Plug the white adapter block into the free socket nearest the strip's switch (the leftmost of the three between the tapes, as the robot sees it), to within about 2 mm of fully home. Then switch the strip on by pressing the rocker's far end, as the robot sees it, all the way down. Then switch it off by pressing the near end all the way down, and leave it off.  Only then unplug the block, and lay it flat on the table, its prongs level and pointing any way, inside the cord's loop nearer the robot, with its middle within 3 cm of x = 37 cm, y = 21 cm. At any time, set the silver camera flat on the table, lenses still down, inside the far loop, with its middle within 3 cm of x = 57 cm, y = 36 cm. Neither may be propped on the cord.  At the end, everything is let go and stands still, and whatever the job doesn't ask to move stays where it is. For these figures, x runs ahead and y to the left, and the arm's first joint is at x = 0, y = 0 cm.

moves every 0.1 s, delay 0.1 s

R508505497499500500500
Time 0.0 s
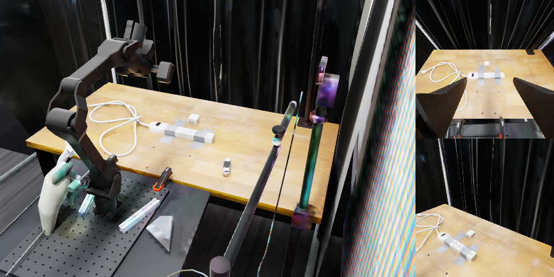C534 R454625531529560575593500464087

R515511494497499499500
R531525489492498498488
R541536485489497498488
R548546483486496498490
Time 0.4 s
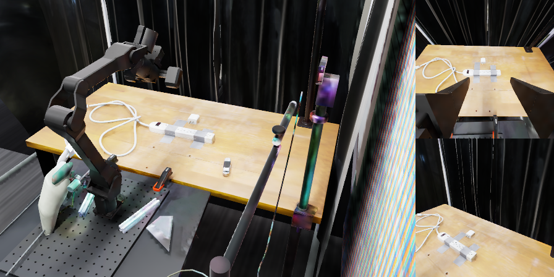C534 R465633527529567569594495466072

R548549483485495499493
R549552482486495500488
R547554483487495501495
R546555484489494503491
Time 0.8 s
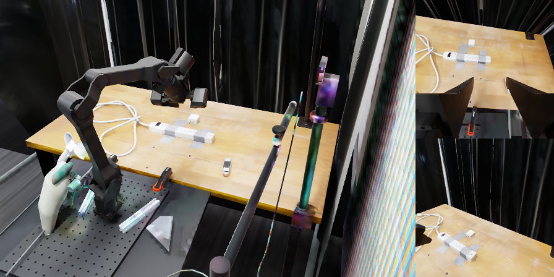C534 R482651521525578558596490473056

R545555484491494504500
R545554484493494505500
R545555485495494505500
R543551486497495505500
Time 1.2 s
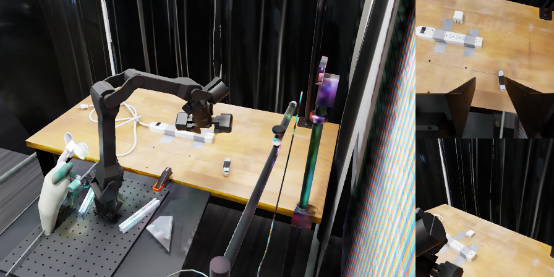C534 R500674515515586550598493482051

R541550486498496505500
R529535490499497503500
R520523493500499502500
R510509498
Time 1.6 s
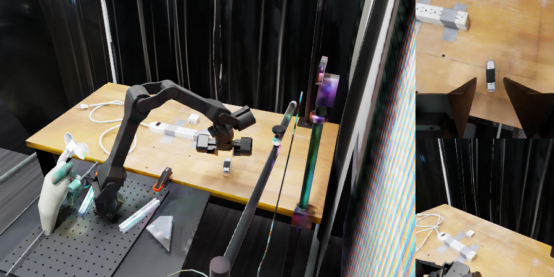C534 R514693510507588548599499487050

R504503500
hold
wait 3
R500504502501499499500
R499510502500498500500
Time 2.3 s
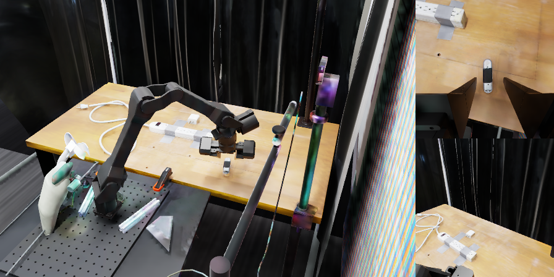C534 R516694510507587548599500487050

R499520503500498500493
R500527504500498500493
R500527503500499500491
R500523502
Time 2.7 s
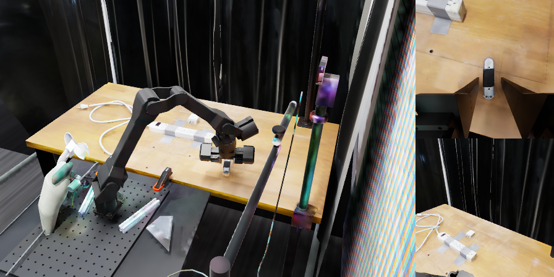C534 R515702511505587549599500490039

R500514501
R501508500
R501503500500500500471
R500501499500500500473
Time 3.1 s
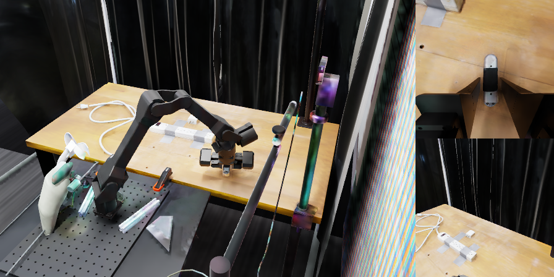C534 R515707512505587549600500490029

R500500500500500500487
R500500500500500500490
R500499500500500500490
R500500500500500500490
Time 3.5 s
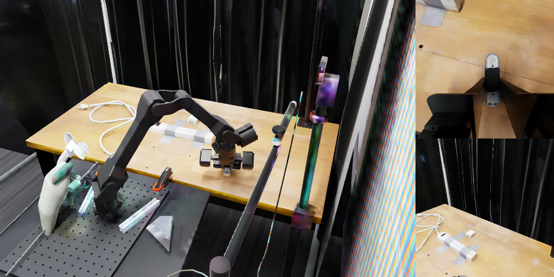C534 R515707512505587549600500490020

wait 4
R499496500
R499493501
R490482508
R481474516501499500490
R467469526502499500490
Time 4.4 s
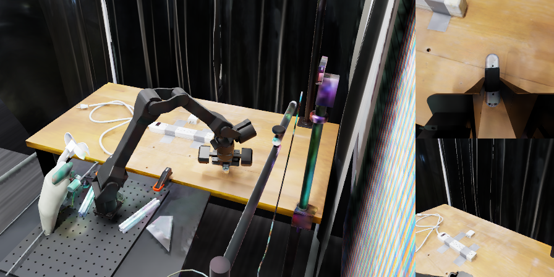C534 R513703514505587549600500491020

R457469534502498500490
R449474540503498500490
R447479542503497500490
R446484541503498501490
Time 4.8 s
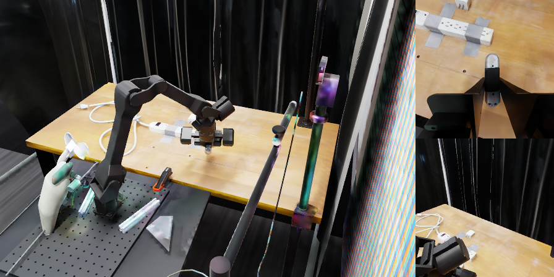C534 R495691527503586552600500494020

R446485542503498500490
R445489542503498500490
R445490543503498500490
R445493543503498501490
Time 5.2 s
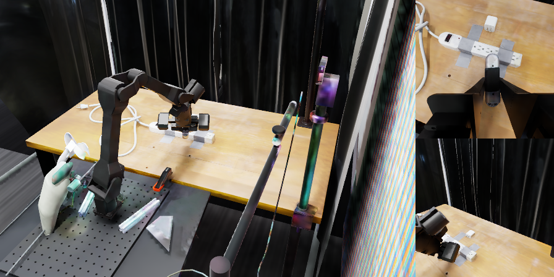C534 R473686544501584555600500497020

R445494544503498501490
R445496544503498500490
R445497544502498500490
R445498544503498500490
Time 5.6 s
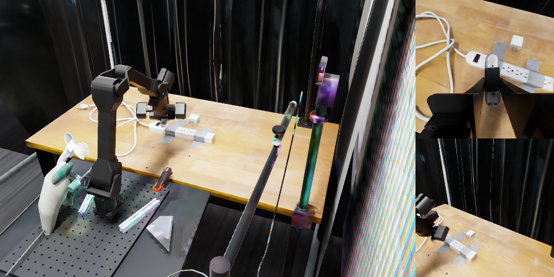C534 R451684562499582558600500501020

R445499544503497500490
R446503543503498500490
R445503544503498500490
R445505544503498501490
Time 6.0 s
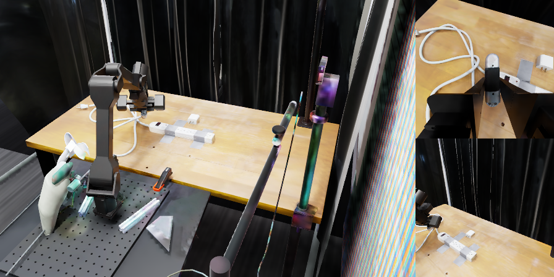C534 R428685579497579561600500504020

R445507545503498500490
R445511543503498500490
R446512543503498501490
R448518541503498501490
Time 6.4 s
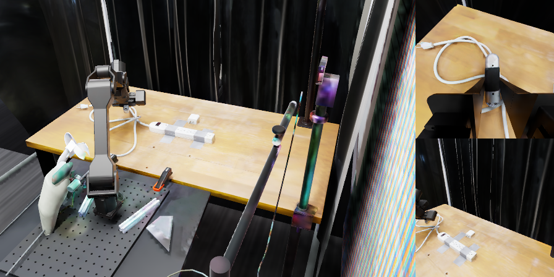C534 R403690599495577564600500508020

R451523540502498500490
R462525531502498500504
R473525523
R487522513501500500514
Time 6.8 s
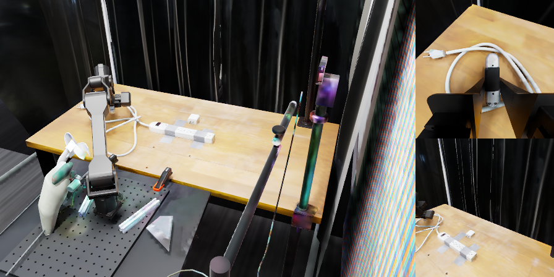C534 R387701611492575565599500511020

R494517506
R499512501500500500496
R500511500500500500484
R501508500
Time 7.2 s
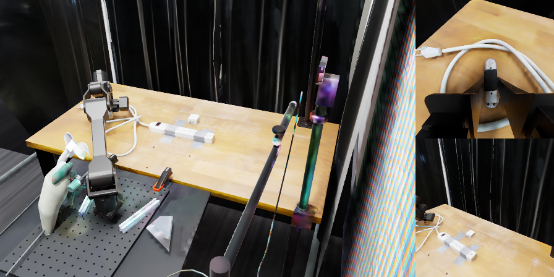C534 R385705613492574566599500511023

R502507500
R501507499
R501506498
R501506498
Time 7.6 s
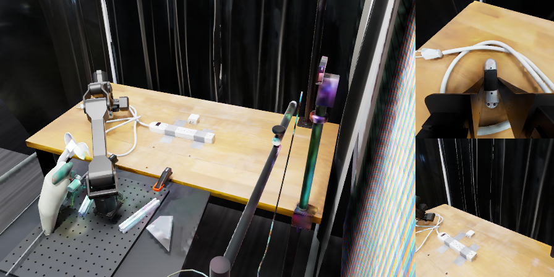C534 R385705613492574567599500511023

R501506498
R501505498
R501506498
R501506498
R501506498
R501505498499500500504
R501505498
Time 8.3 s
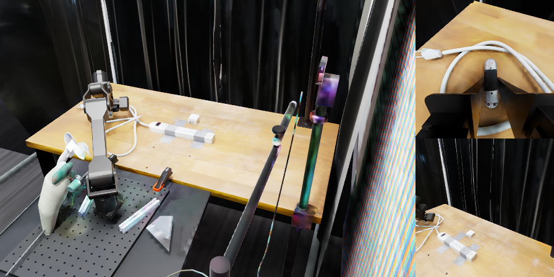C534 R385705613492574567599500511023

R501505497498500500517
R500497499500500500514
R500488499500500500514
R501481499500501500507
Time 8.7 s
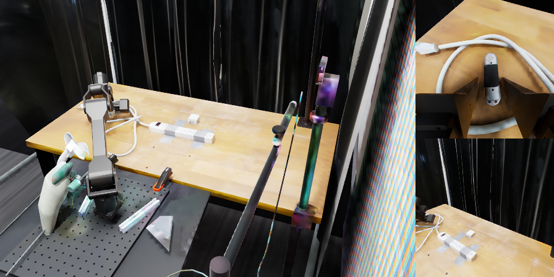C534 R386707612493576565599500511043

R508470497501501500507
R515463496501502500500
R533464493500504500506
R547465492499506500500
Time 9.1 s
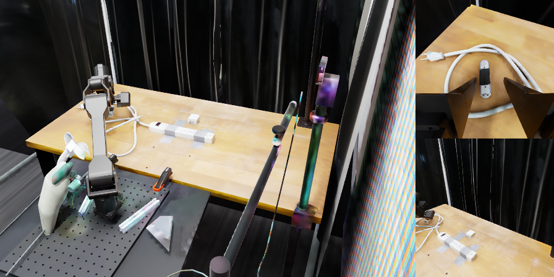C534 R390697610495576565600500509052

R558473490498507500506
R564479489498508500500
R565485489498509500507
R566488489498509500500
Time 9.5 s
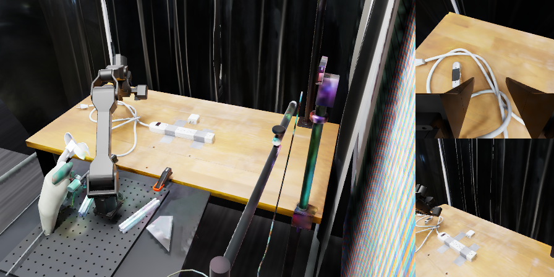C534 R417687606503578562600500496060

R567492488498509500506
R568495488498508500500
R568498489498509500500
R567500489498509500500
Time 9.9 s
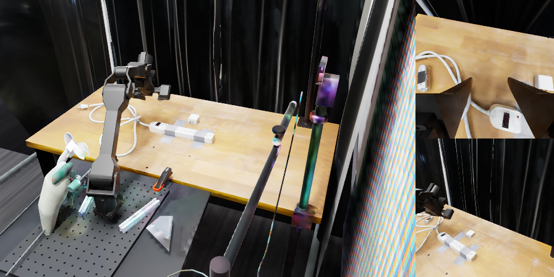C534 R440685602509580559599499486066

R567503489499509500500
R566507489499508501500
R560511490499507501500
R554514491499507500500
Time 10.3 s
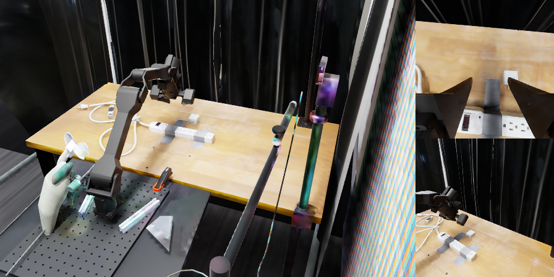C534 R467688597515582555596500474066

R537514494499504500500
R524509497
R510503500
R503499500
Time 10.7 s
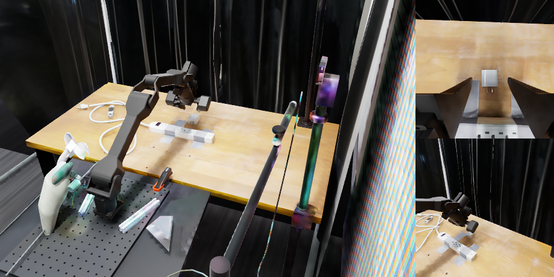C534 R481694595518583553595500469066

R501497501
R500497501
R500497501
R500498501
R501498500
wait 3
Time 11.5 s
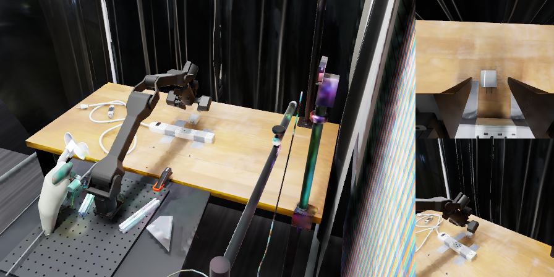C534 R481693595518583553595500469066

hold
R501505502
R501511503
R502520505500500500494
R502528506500499500494
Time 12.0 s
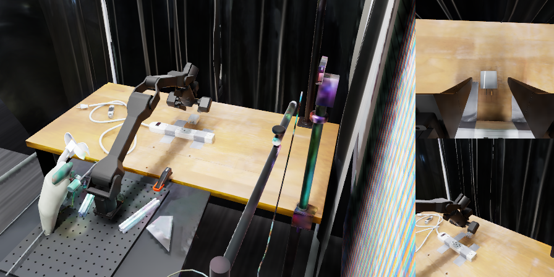C534 R481696596518583554595500469064

R503526504500499500492
R502523503
R501514502
R501508501
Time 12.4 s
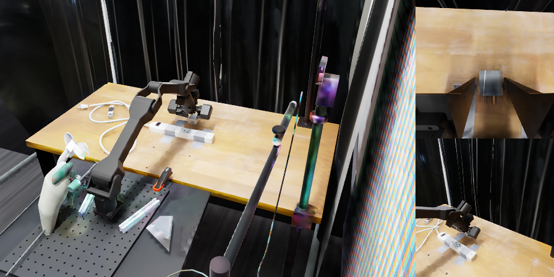C534 R482706597517583554595500470055

R501503500500500500470
R501501500500500500472
R499501500500500500485
R500501500500500500489
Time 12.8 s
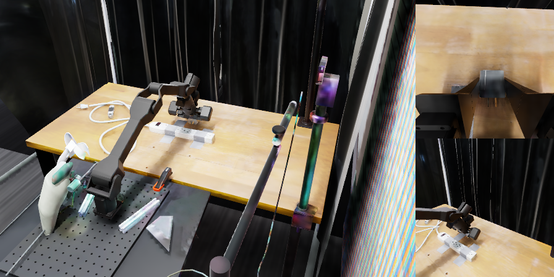C534 R482707598517582554595500470037

R500501499500500500489
R501500499500500500489
hold
hold
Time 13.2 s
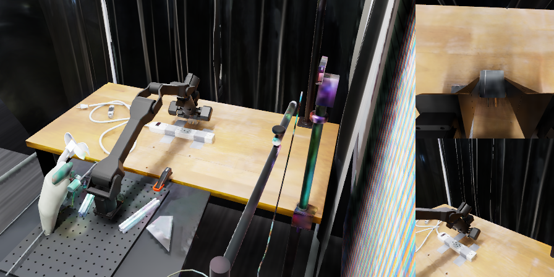C534 R482707598517582554595500470037

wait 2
R500497499
R499494499
R498486494497495498490
R496478491495490495490
R494474483490479491490
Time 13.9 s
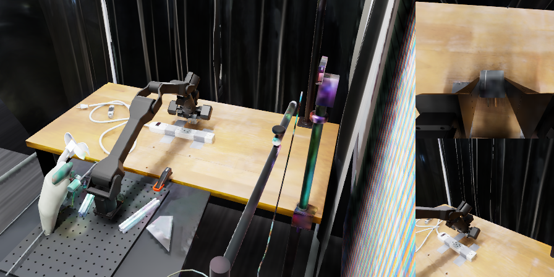C534 R481704596516584552597498474037

R492476477485469487490
R490481471482461485490
R490485468481457485490
R489489467482454487490
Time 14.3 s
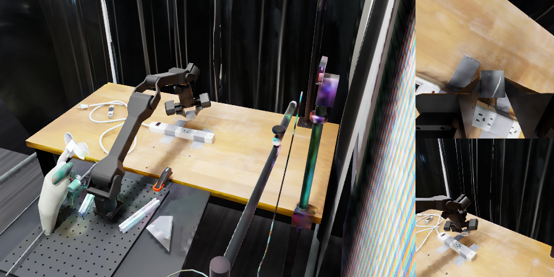C534 R478695586509591540596481521037

R489492466482453489490
R489495465483452492490
R489496464484452494490
R488499465485451498490
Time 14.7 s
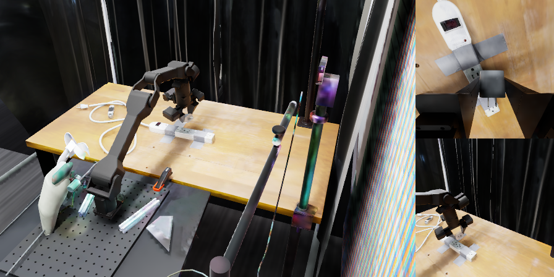C534 R473693573500598520559484579037

R489502465485450501490
R488504465486450505490
R489507465487450507490
R489510466489451510490
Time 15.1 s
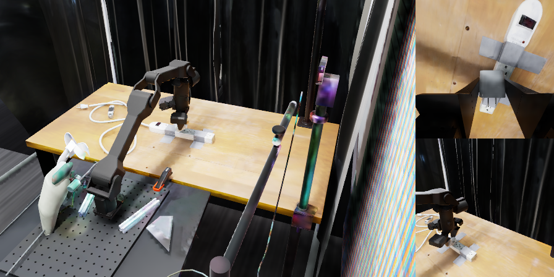C534 R469693559490599497494503600037

R489513467490451512490
R491517471492458513490
R492520474493464512490
R494521482495478509506
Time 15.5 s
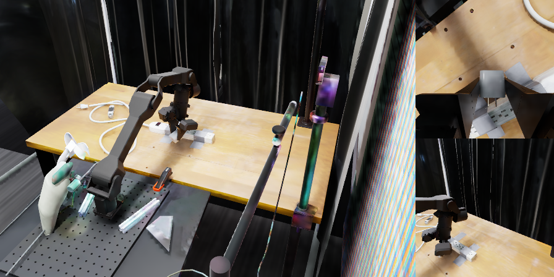C534 R465699546482595476436507576037

R496521489497488506500
R498516496498496502514
R499512499
R500507501500500500495
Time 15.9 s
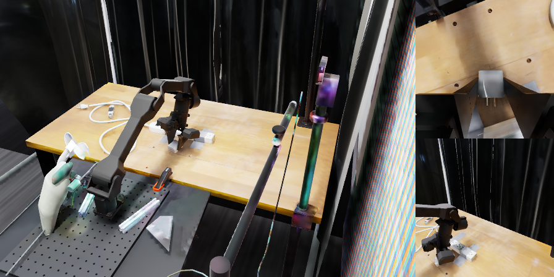C534 R464707542479593469424505565054

R500504501501501500484
hold
hold
hold
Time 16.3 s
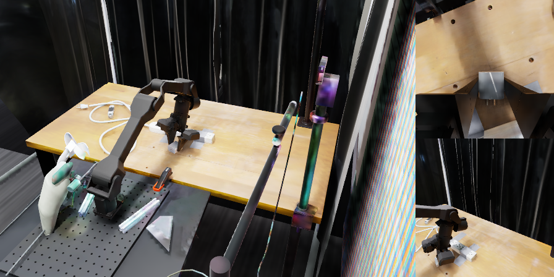C534 R464707542480593469424505565041

hold
R500501500500500500504
hold
R500499499500500500515
R501496500500500500512
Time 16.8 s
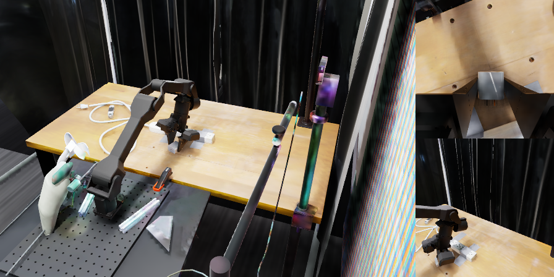C534 R464708542480593469424505565047

R500489501501499500513
R500482503502500499505
R500477502503500498500
R500475502503500498500
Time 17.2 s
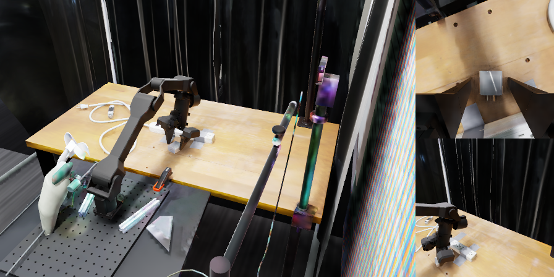C534 R464702543480594471424504565062

R500480501504507495500
R500486501506515492500
R499490500510528487500
R500491501513538484500
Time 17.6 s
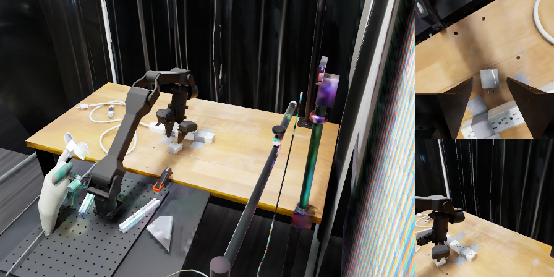C534 R463696542484596479435506576062

R500492499517545485500
R500492500520547487500
R498492498522548491500
R499491500525548494500
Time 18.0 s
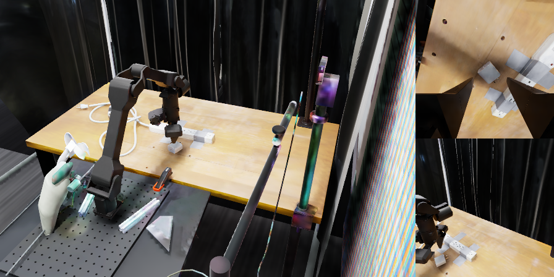C534 R463693542500600508491492599062

R498492498527547498500
R498493498529547501500
R497495496532545506500
R497496496534543510500
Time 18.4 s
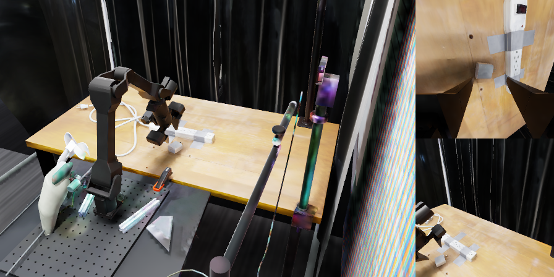C534 R462691541518591538552459575062

R497499496536541514500
R497500496537539516500
R497501497540536520500
R497501497541534522500
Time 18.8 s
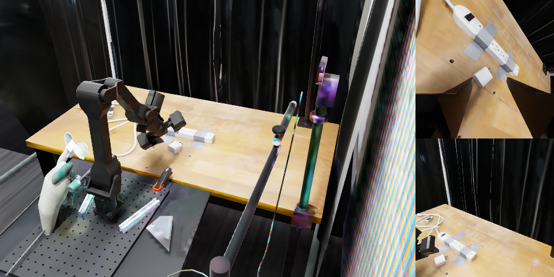C534 R461691539532570564587451509062

R498503497539528523500
R498504498538524523500
R500504498527516517500
R499504499518509511500
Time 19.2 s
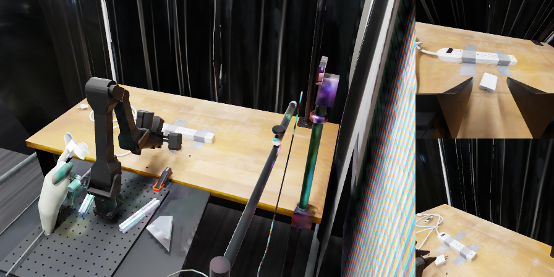C534 R461693538543543579590489457062

R500502500508504504500
R500502499
hold
hold
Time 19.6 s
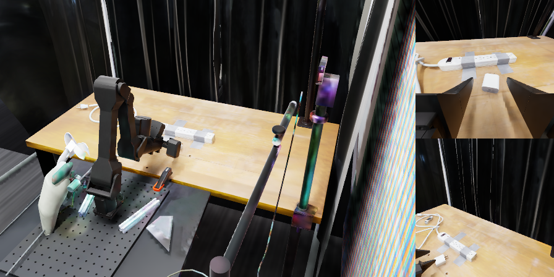C534 R460695538545538581587500451062

hold
hold
R502503502
R503507504500499500500
R506515507
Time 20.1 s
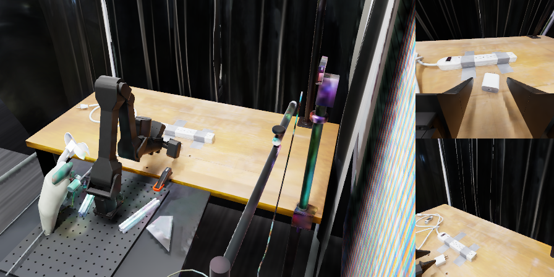C534 R461696538545538581587500451062

R507521510501498500500
R506521508
R503518506
R501512503
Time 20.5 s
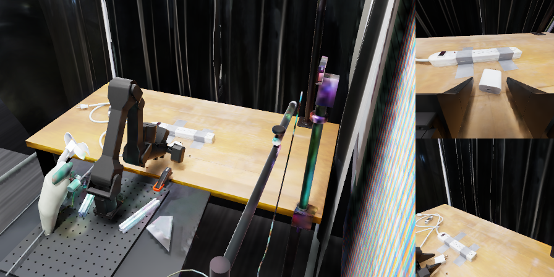C534 R463703541544538582588501453062

R501507502
R500503501500500500463
R500501500500500500463
R500500500500500500477
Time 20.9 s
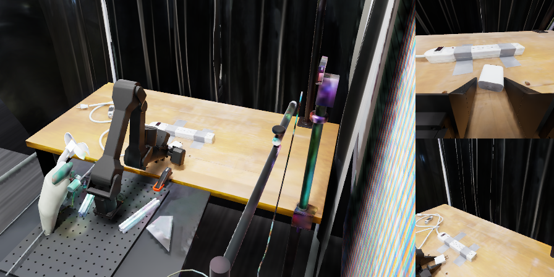C534 R463706541544538582588500453045

R500499501500500500485
R500500500500500500485
R500500500500500500485
hold
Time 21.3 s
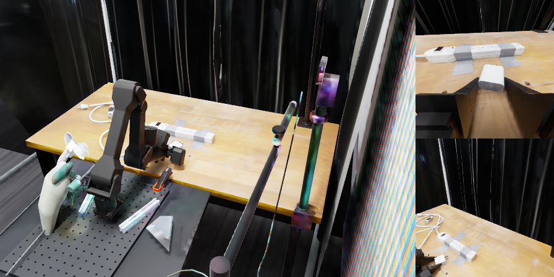C534 R463706541544538582588500453041

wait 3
R500496500
R500492499
R500484499499500503490
R499478500499501507490
R499476502496503518490
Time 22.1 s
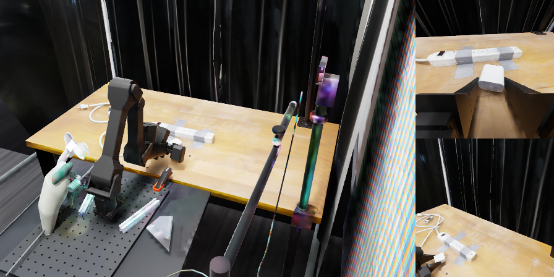C534 R464701541543540581588503452041

R500475505495505526490
R501478509492508533490
R502477513492510536490
R504478518492513538490
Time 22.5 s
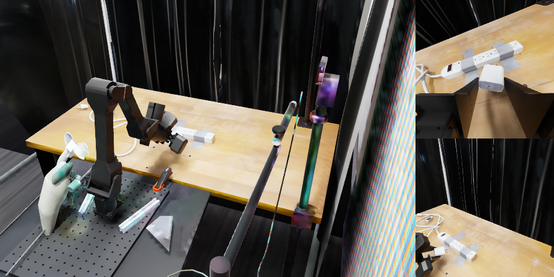C534 R464692544532560573577528443041

R504482520490515538490
R505485522489517537490
R505487523488519536490
R506490524486522536490
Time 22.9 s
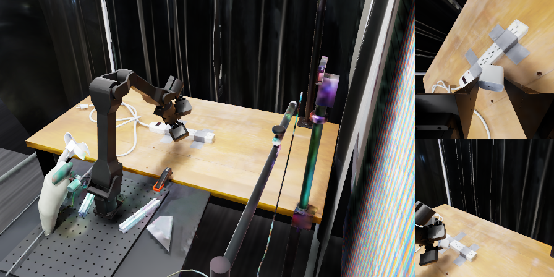C534 R466686552510581558541550423041

R506491525485523536490
R506496525483524534490
R506499525483524532490
R506504523486520525490
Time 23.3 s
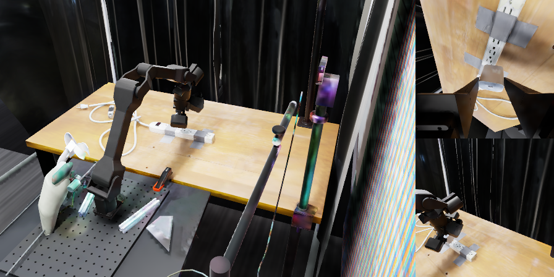C534 R469684562484591539490538408041

R505507521489515518490
R504510513494507509490
R502512507497503504490
R501509504
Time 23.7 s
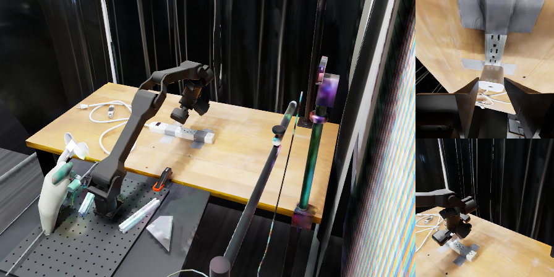C534 R470687568471591530467520408041

R500506501
R499502500
hold
R500498501
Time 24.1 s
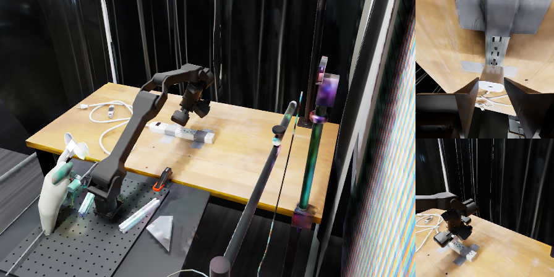C534 R470690569471591530467519408041

hold
hold
R499501500
R499502500
R500504500
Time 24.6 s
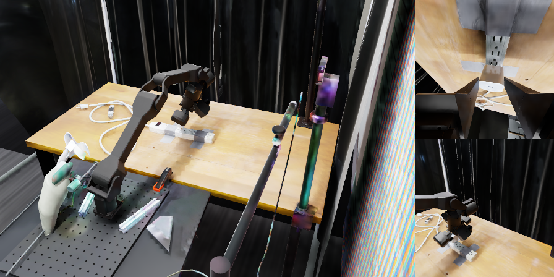C534 R470690569471591530467519408041

R500505500
R500506500
R500506500
R501506501
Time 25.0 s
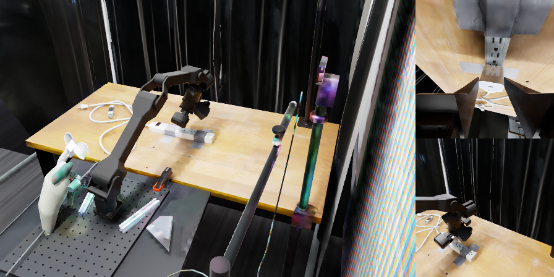C534 R470692569471591530467520408041

R501507501
R500508501
R500510501
R500511501
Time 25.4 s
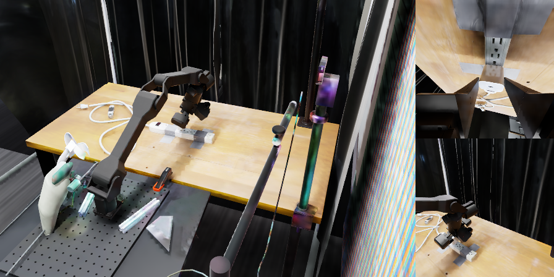C534 R470693569470591530466520408040

R500511500
R500508501
R500507501
R500507501
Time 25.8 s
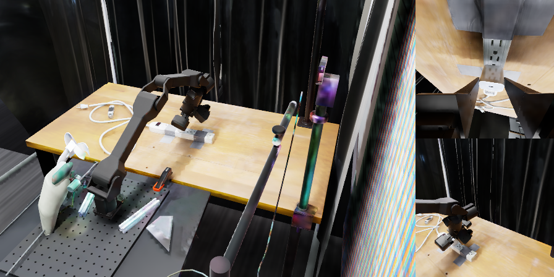C534 R470695569470591530466519408040

R500507501
R500507501
R500506501
R499506500
R500506501
R500507501
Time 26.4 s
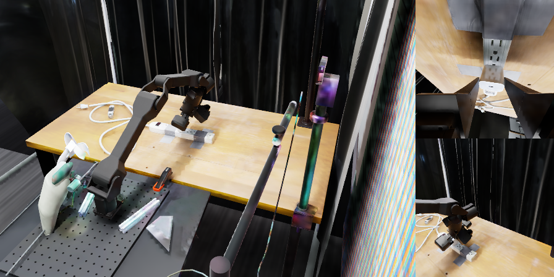C534 R470695569470590530466519408040

R500506501
R500506500
R500506500
R500504500499500500509
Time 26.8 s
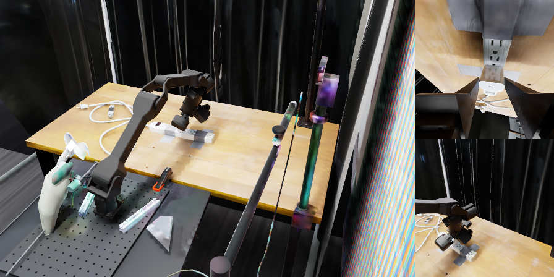C534 R470695569470590530466519408040

R500503500
R499497499500500500522
R499492498501500500520
R496484502501500498515
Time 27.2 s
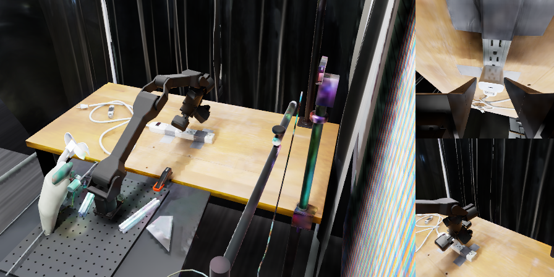C534 R470695569470591530466519408057

R491477503499501498500
R477482510496502492496
R466490515494503486495
R459503518492504482463
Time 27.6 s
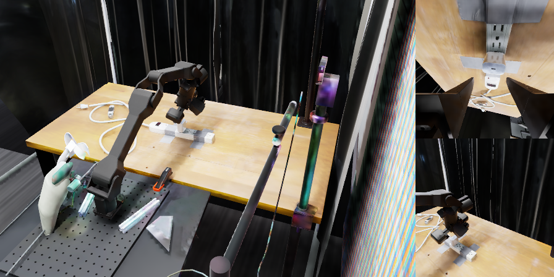C534 R464688572477593528466519408059

R460510518491505480465
R465518516492505483460
R469524514494503486473
R482523508497502492495
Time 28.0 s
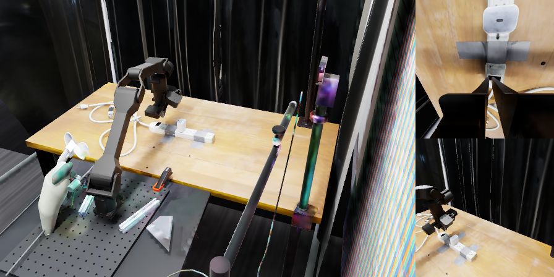C534 R448693579503598518466518407003

R492520504499501497500
R499515501
R500513500
R500509499
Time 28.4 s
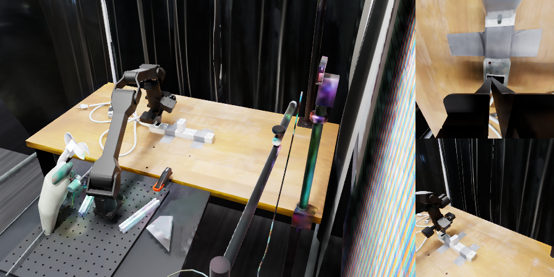C534 R445700580508598516466518408000

R500506499
R500505499
R500504499
R500504499
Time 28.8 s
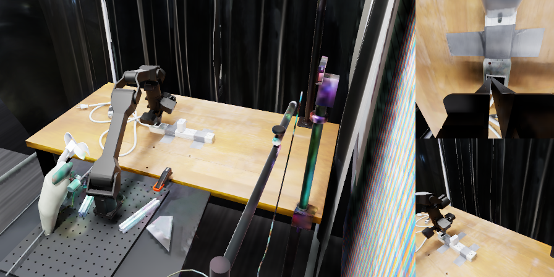C534 R445701580508598517466518408000

R500504499
R500503499
R500504499
R500504499
R500504499
R500503499
R500500499
R500498499
R499494498
R498490496
R497494492
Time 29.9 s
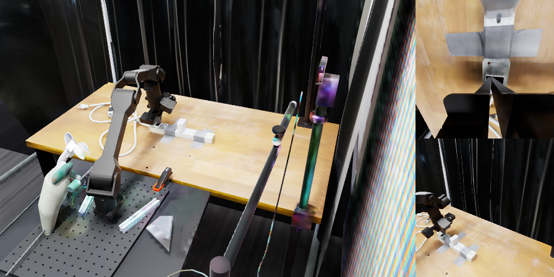C534 R445700579508598516466517407000

R496498489
R497505491
R498507495
R499508498
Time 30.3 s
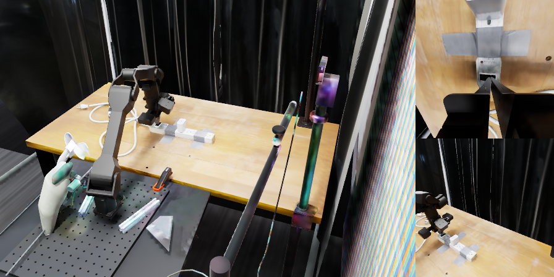C534 R443700576508598516466517407000

R499508499
R500506500
R500505499
R499505499
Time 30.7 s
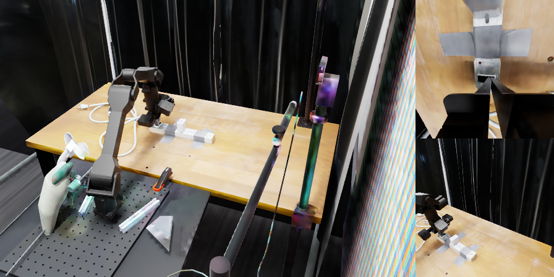C534 R443701576508598516466518408000

R500504499
R500503499
R500503499
R500504500
R500504500
R500503499
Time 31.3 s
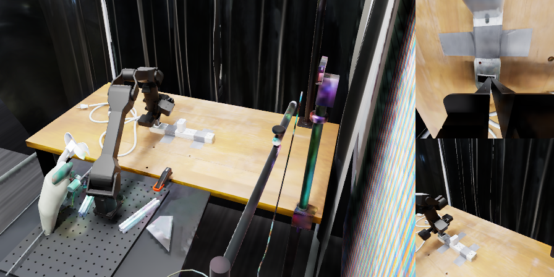C534 R443701576508598516466518408000

R500503500
R500504499
R500503500
R500504499
R500503499
R500504499
R500501499
R500497499
R502489499
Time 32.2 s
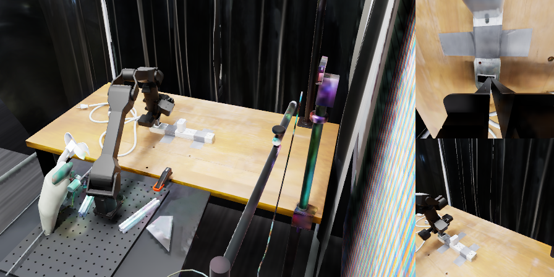C534 R443701576508598516466518408000

R504481499
R513477496501499504516
R521476494502498508516
R531481492504498512540
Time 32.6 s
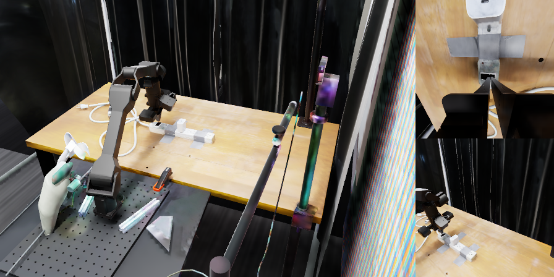C534 R447694575504599517466517407011

R536486491505497514530
R538494489505497515538
R539500489505497514518
R531508491504498511507
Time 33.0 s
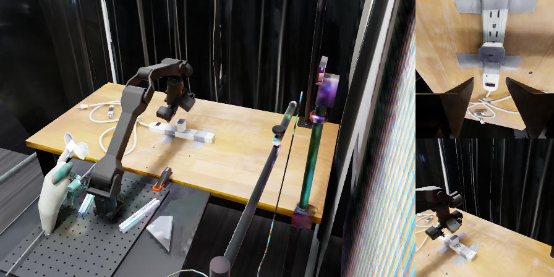C534 R461689571485596523466516408064

R524513492502498508500
R512517496500499504500
R506517498
R501513500
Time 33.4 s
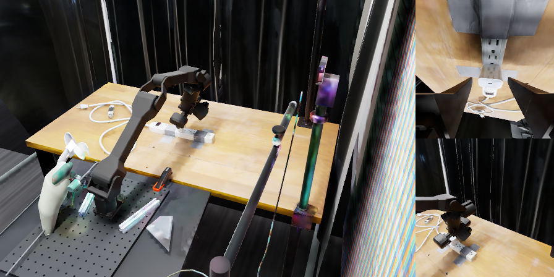C534 R470695569475594525466515407066

R500509500
R500504500500499500468
R500502500500499500468
R500500500500500500482
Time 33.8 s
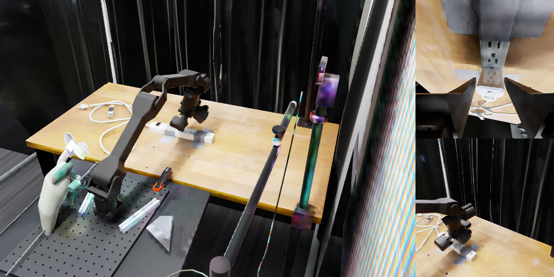C534 R470698569475594525466515407047

R500501500500500500495
R500500499500500500495
R500500499500500500494
R500501500500500500504
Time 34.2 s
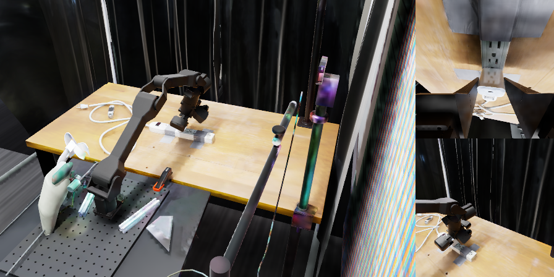C534 R470698569475594525466516407041

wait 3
R500499500
R500497499
R500494499
R499492499
R499488499
R499487499
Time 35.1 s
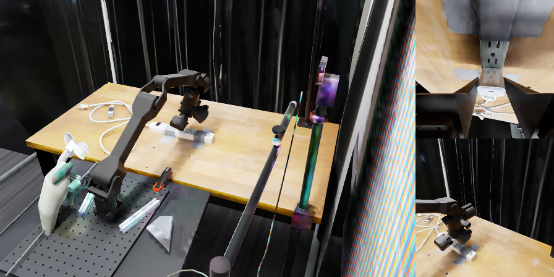C534 R470697569475594524466515407041

R500485500
R500484500
R499481498
R497478497
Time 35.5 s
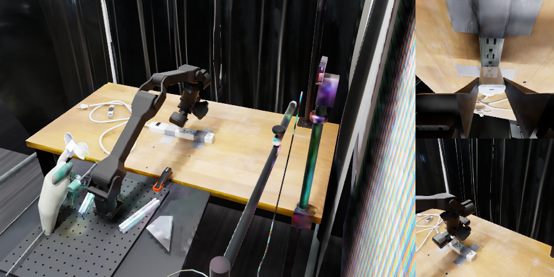C534 R469692567475594524466515407039

R490479495503497497490
R483478494505493494490
R468485492510481487490
R458491491515471481492
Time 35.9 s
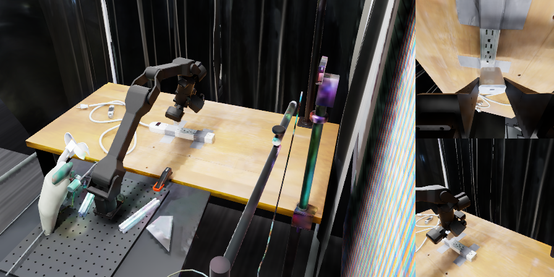C534 R464683565478594527474521406038

R450499490519463475492
R449501491521459471492
R447506490521459470490
R448507491522460470490
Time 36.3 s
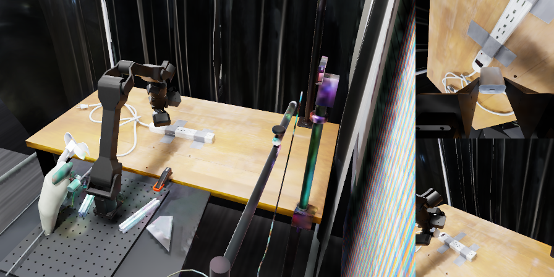C534 R442683560492588546542545421038

R448509491522462470490
R449511491522464469490
R450515492523467469490
R451518492523468469490
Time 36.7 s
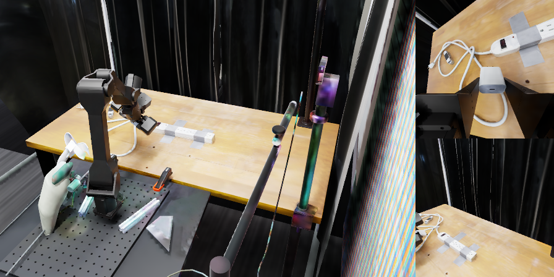C534 R424687557496575566585538463037

R455523493522472472490
R460528493521476474490
R472530495515484482507
R481528497510490489500
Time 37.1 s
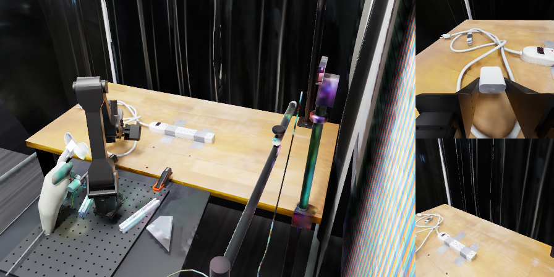C534 R407697554491555583600507506037

R491521499504496496514
R496514499
R500508501500500500496
R500505501500500500484
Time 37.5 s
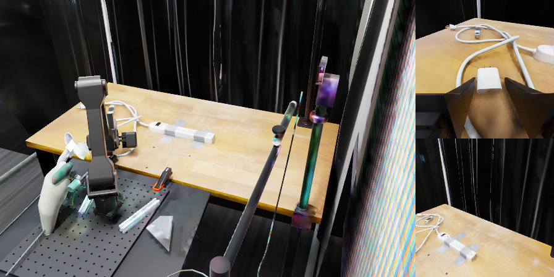C534 R404705553489550586599500513047

hold
hold
hold
hold
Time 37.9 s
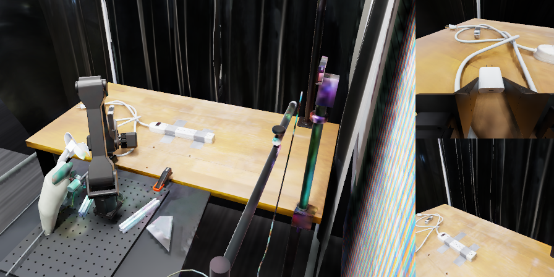C534 R404706554489550586599500513041

R500500499500500500504
hold
R500499499500500500517
R500497500500501500514
R500489500500500500513
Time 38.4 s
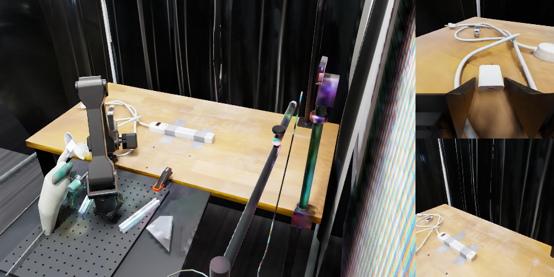C534 R404706553490551586599500512060

R500480500500500500506
R500470499497500500508
R500464498493500499500
R500460497489499498507
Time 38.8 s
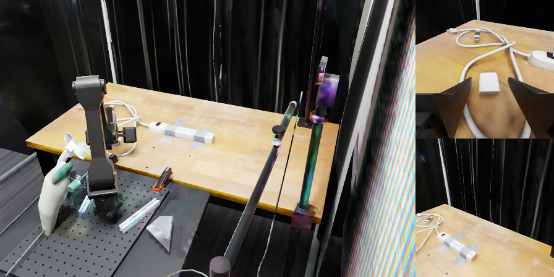C534 R404696553490555583599500512069

R500458496487499498505
R500460495487499499507
R500462495488499499500
R500472497491499499500
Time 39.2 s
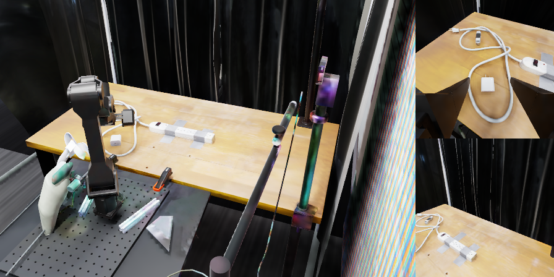C534 R404682552491568573599500513077

R500480499494499499500
R500491499
R500495500
R500498501
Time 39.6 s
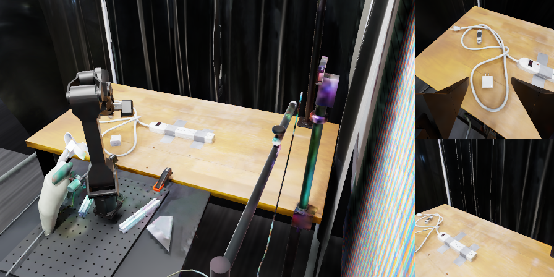C534 R404676551491574567599500514079

R500497501
hold
hold
hold
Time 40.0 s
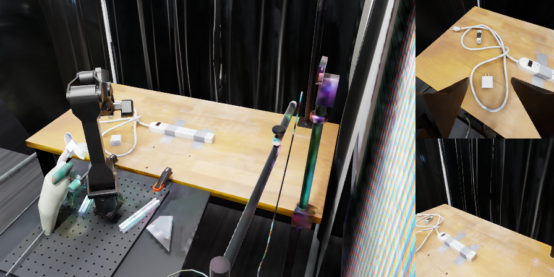C534 R404676551491573567599500514079

hold
hold
hold
hold
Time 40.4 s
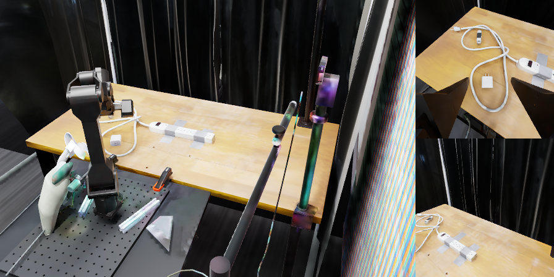C534 R404675551491573567599500514079

hold
hold
hold
hold
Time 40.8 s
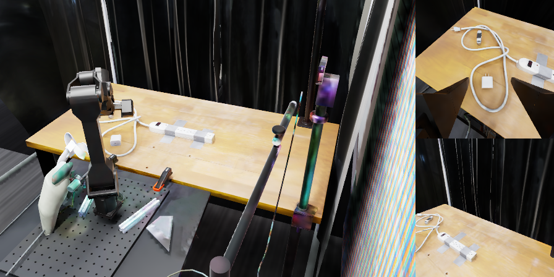C534 R404675551491573567599500514079

done
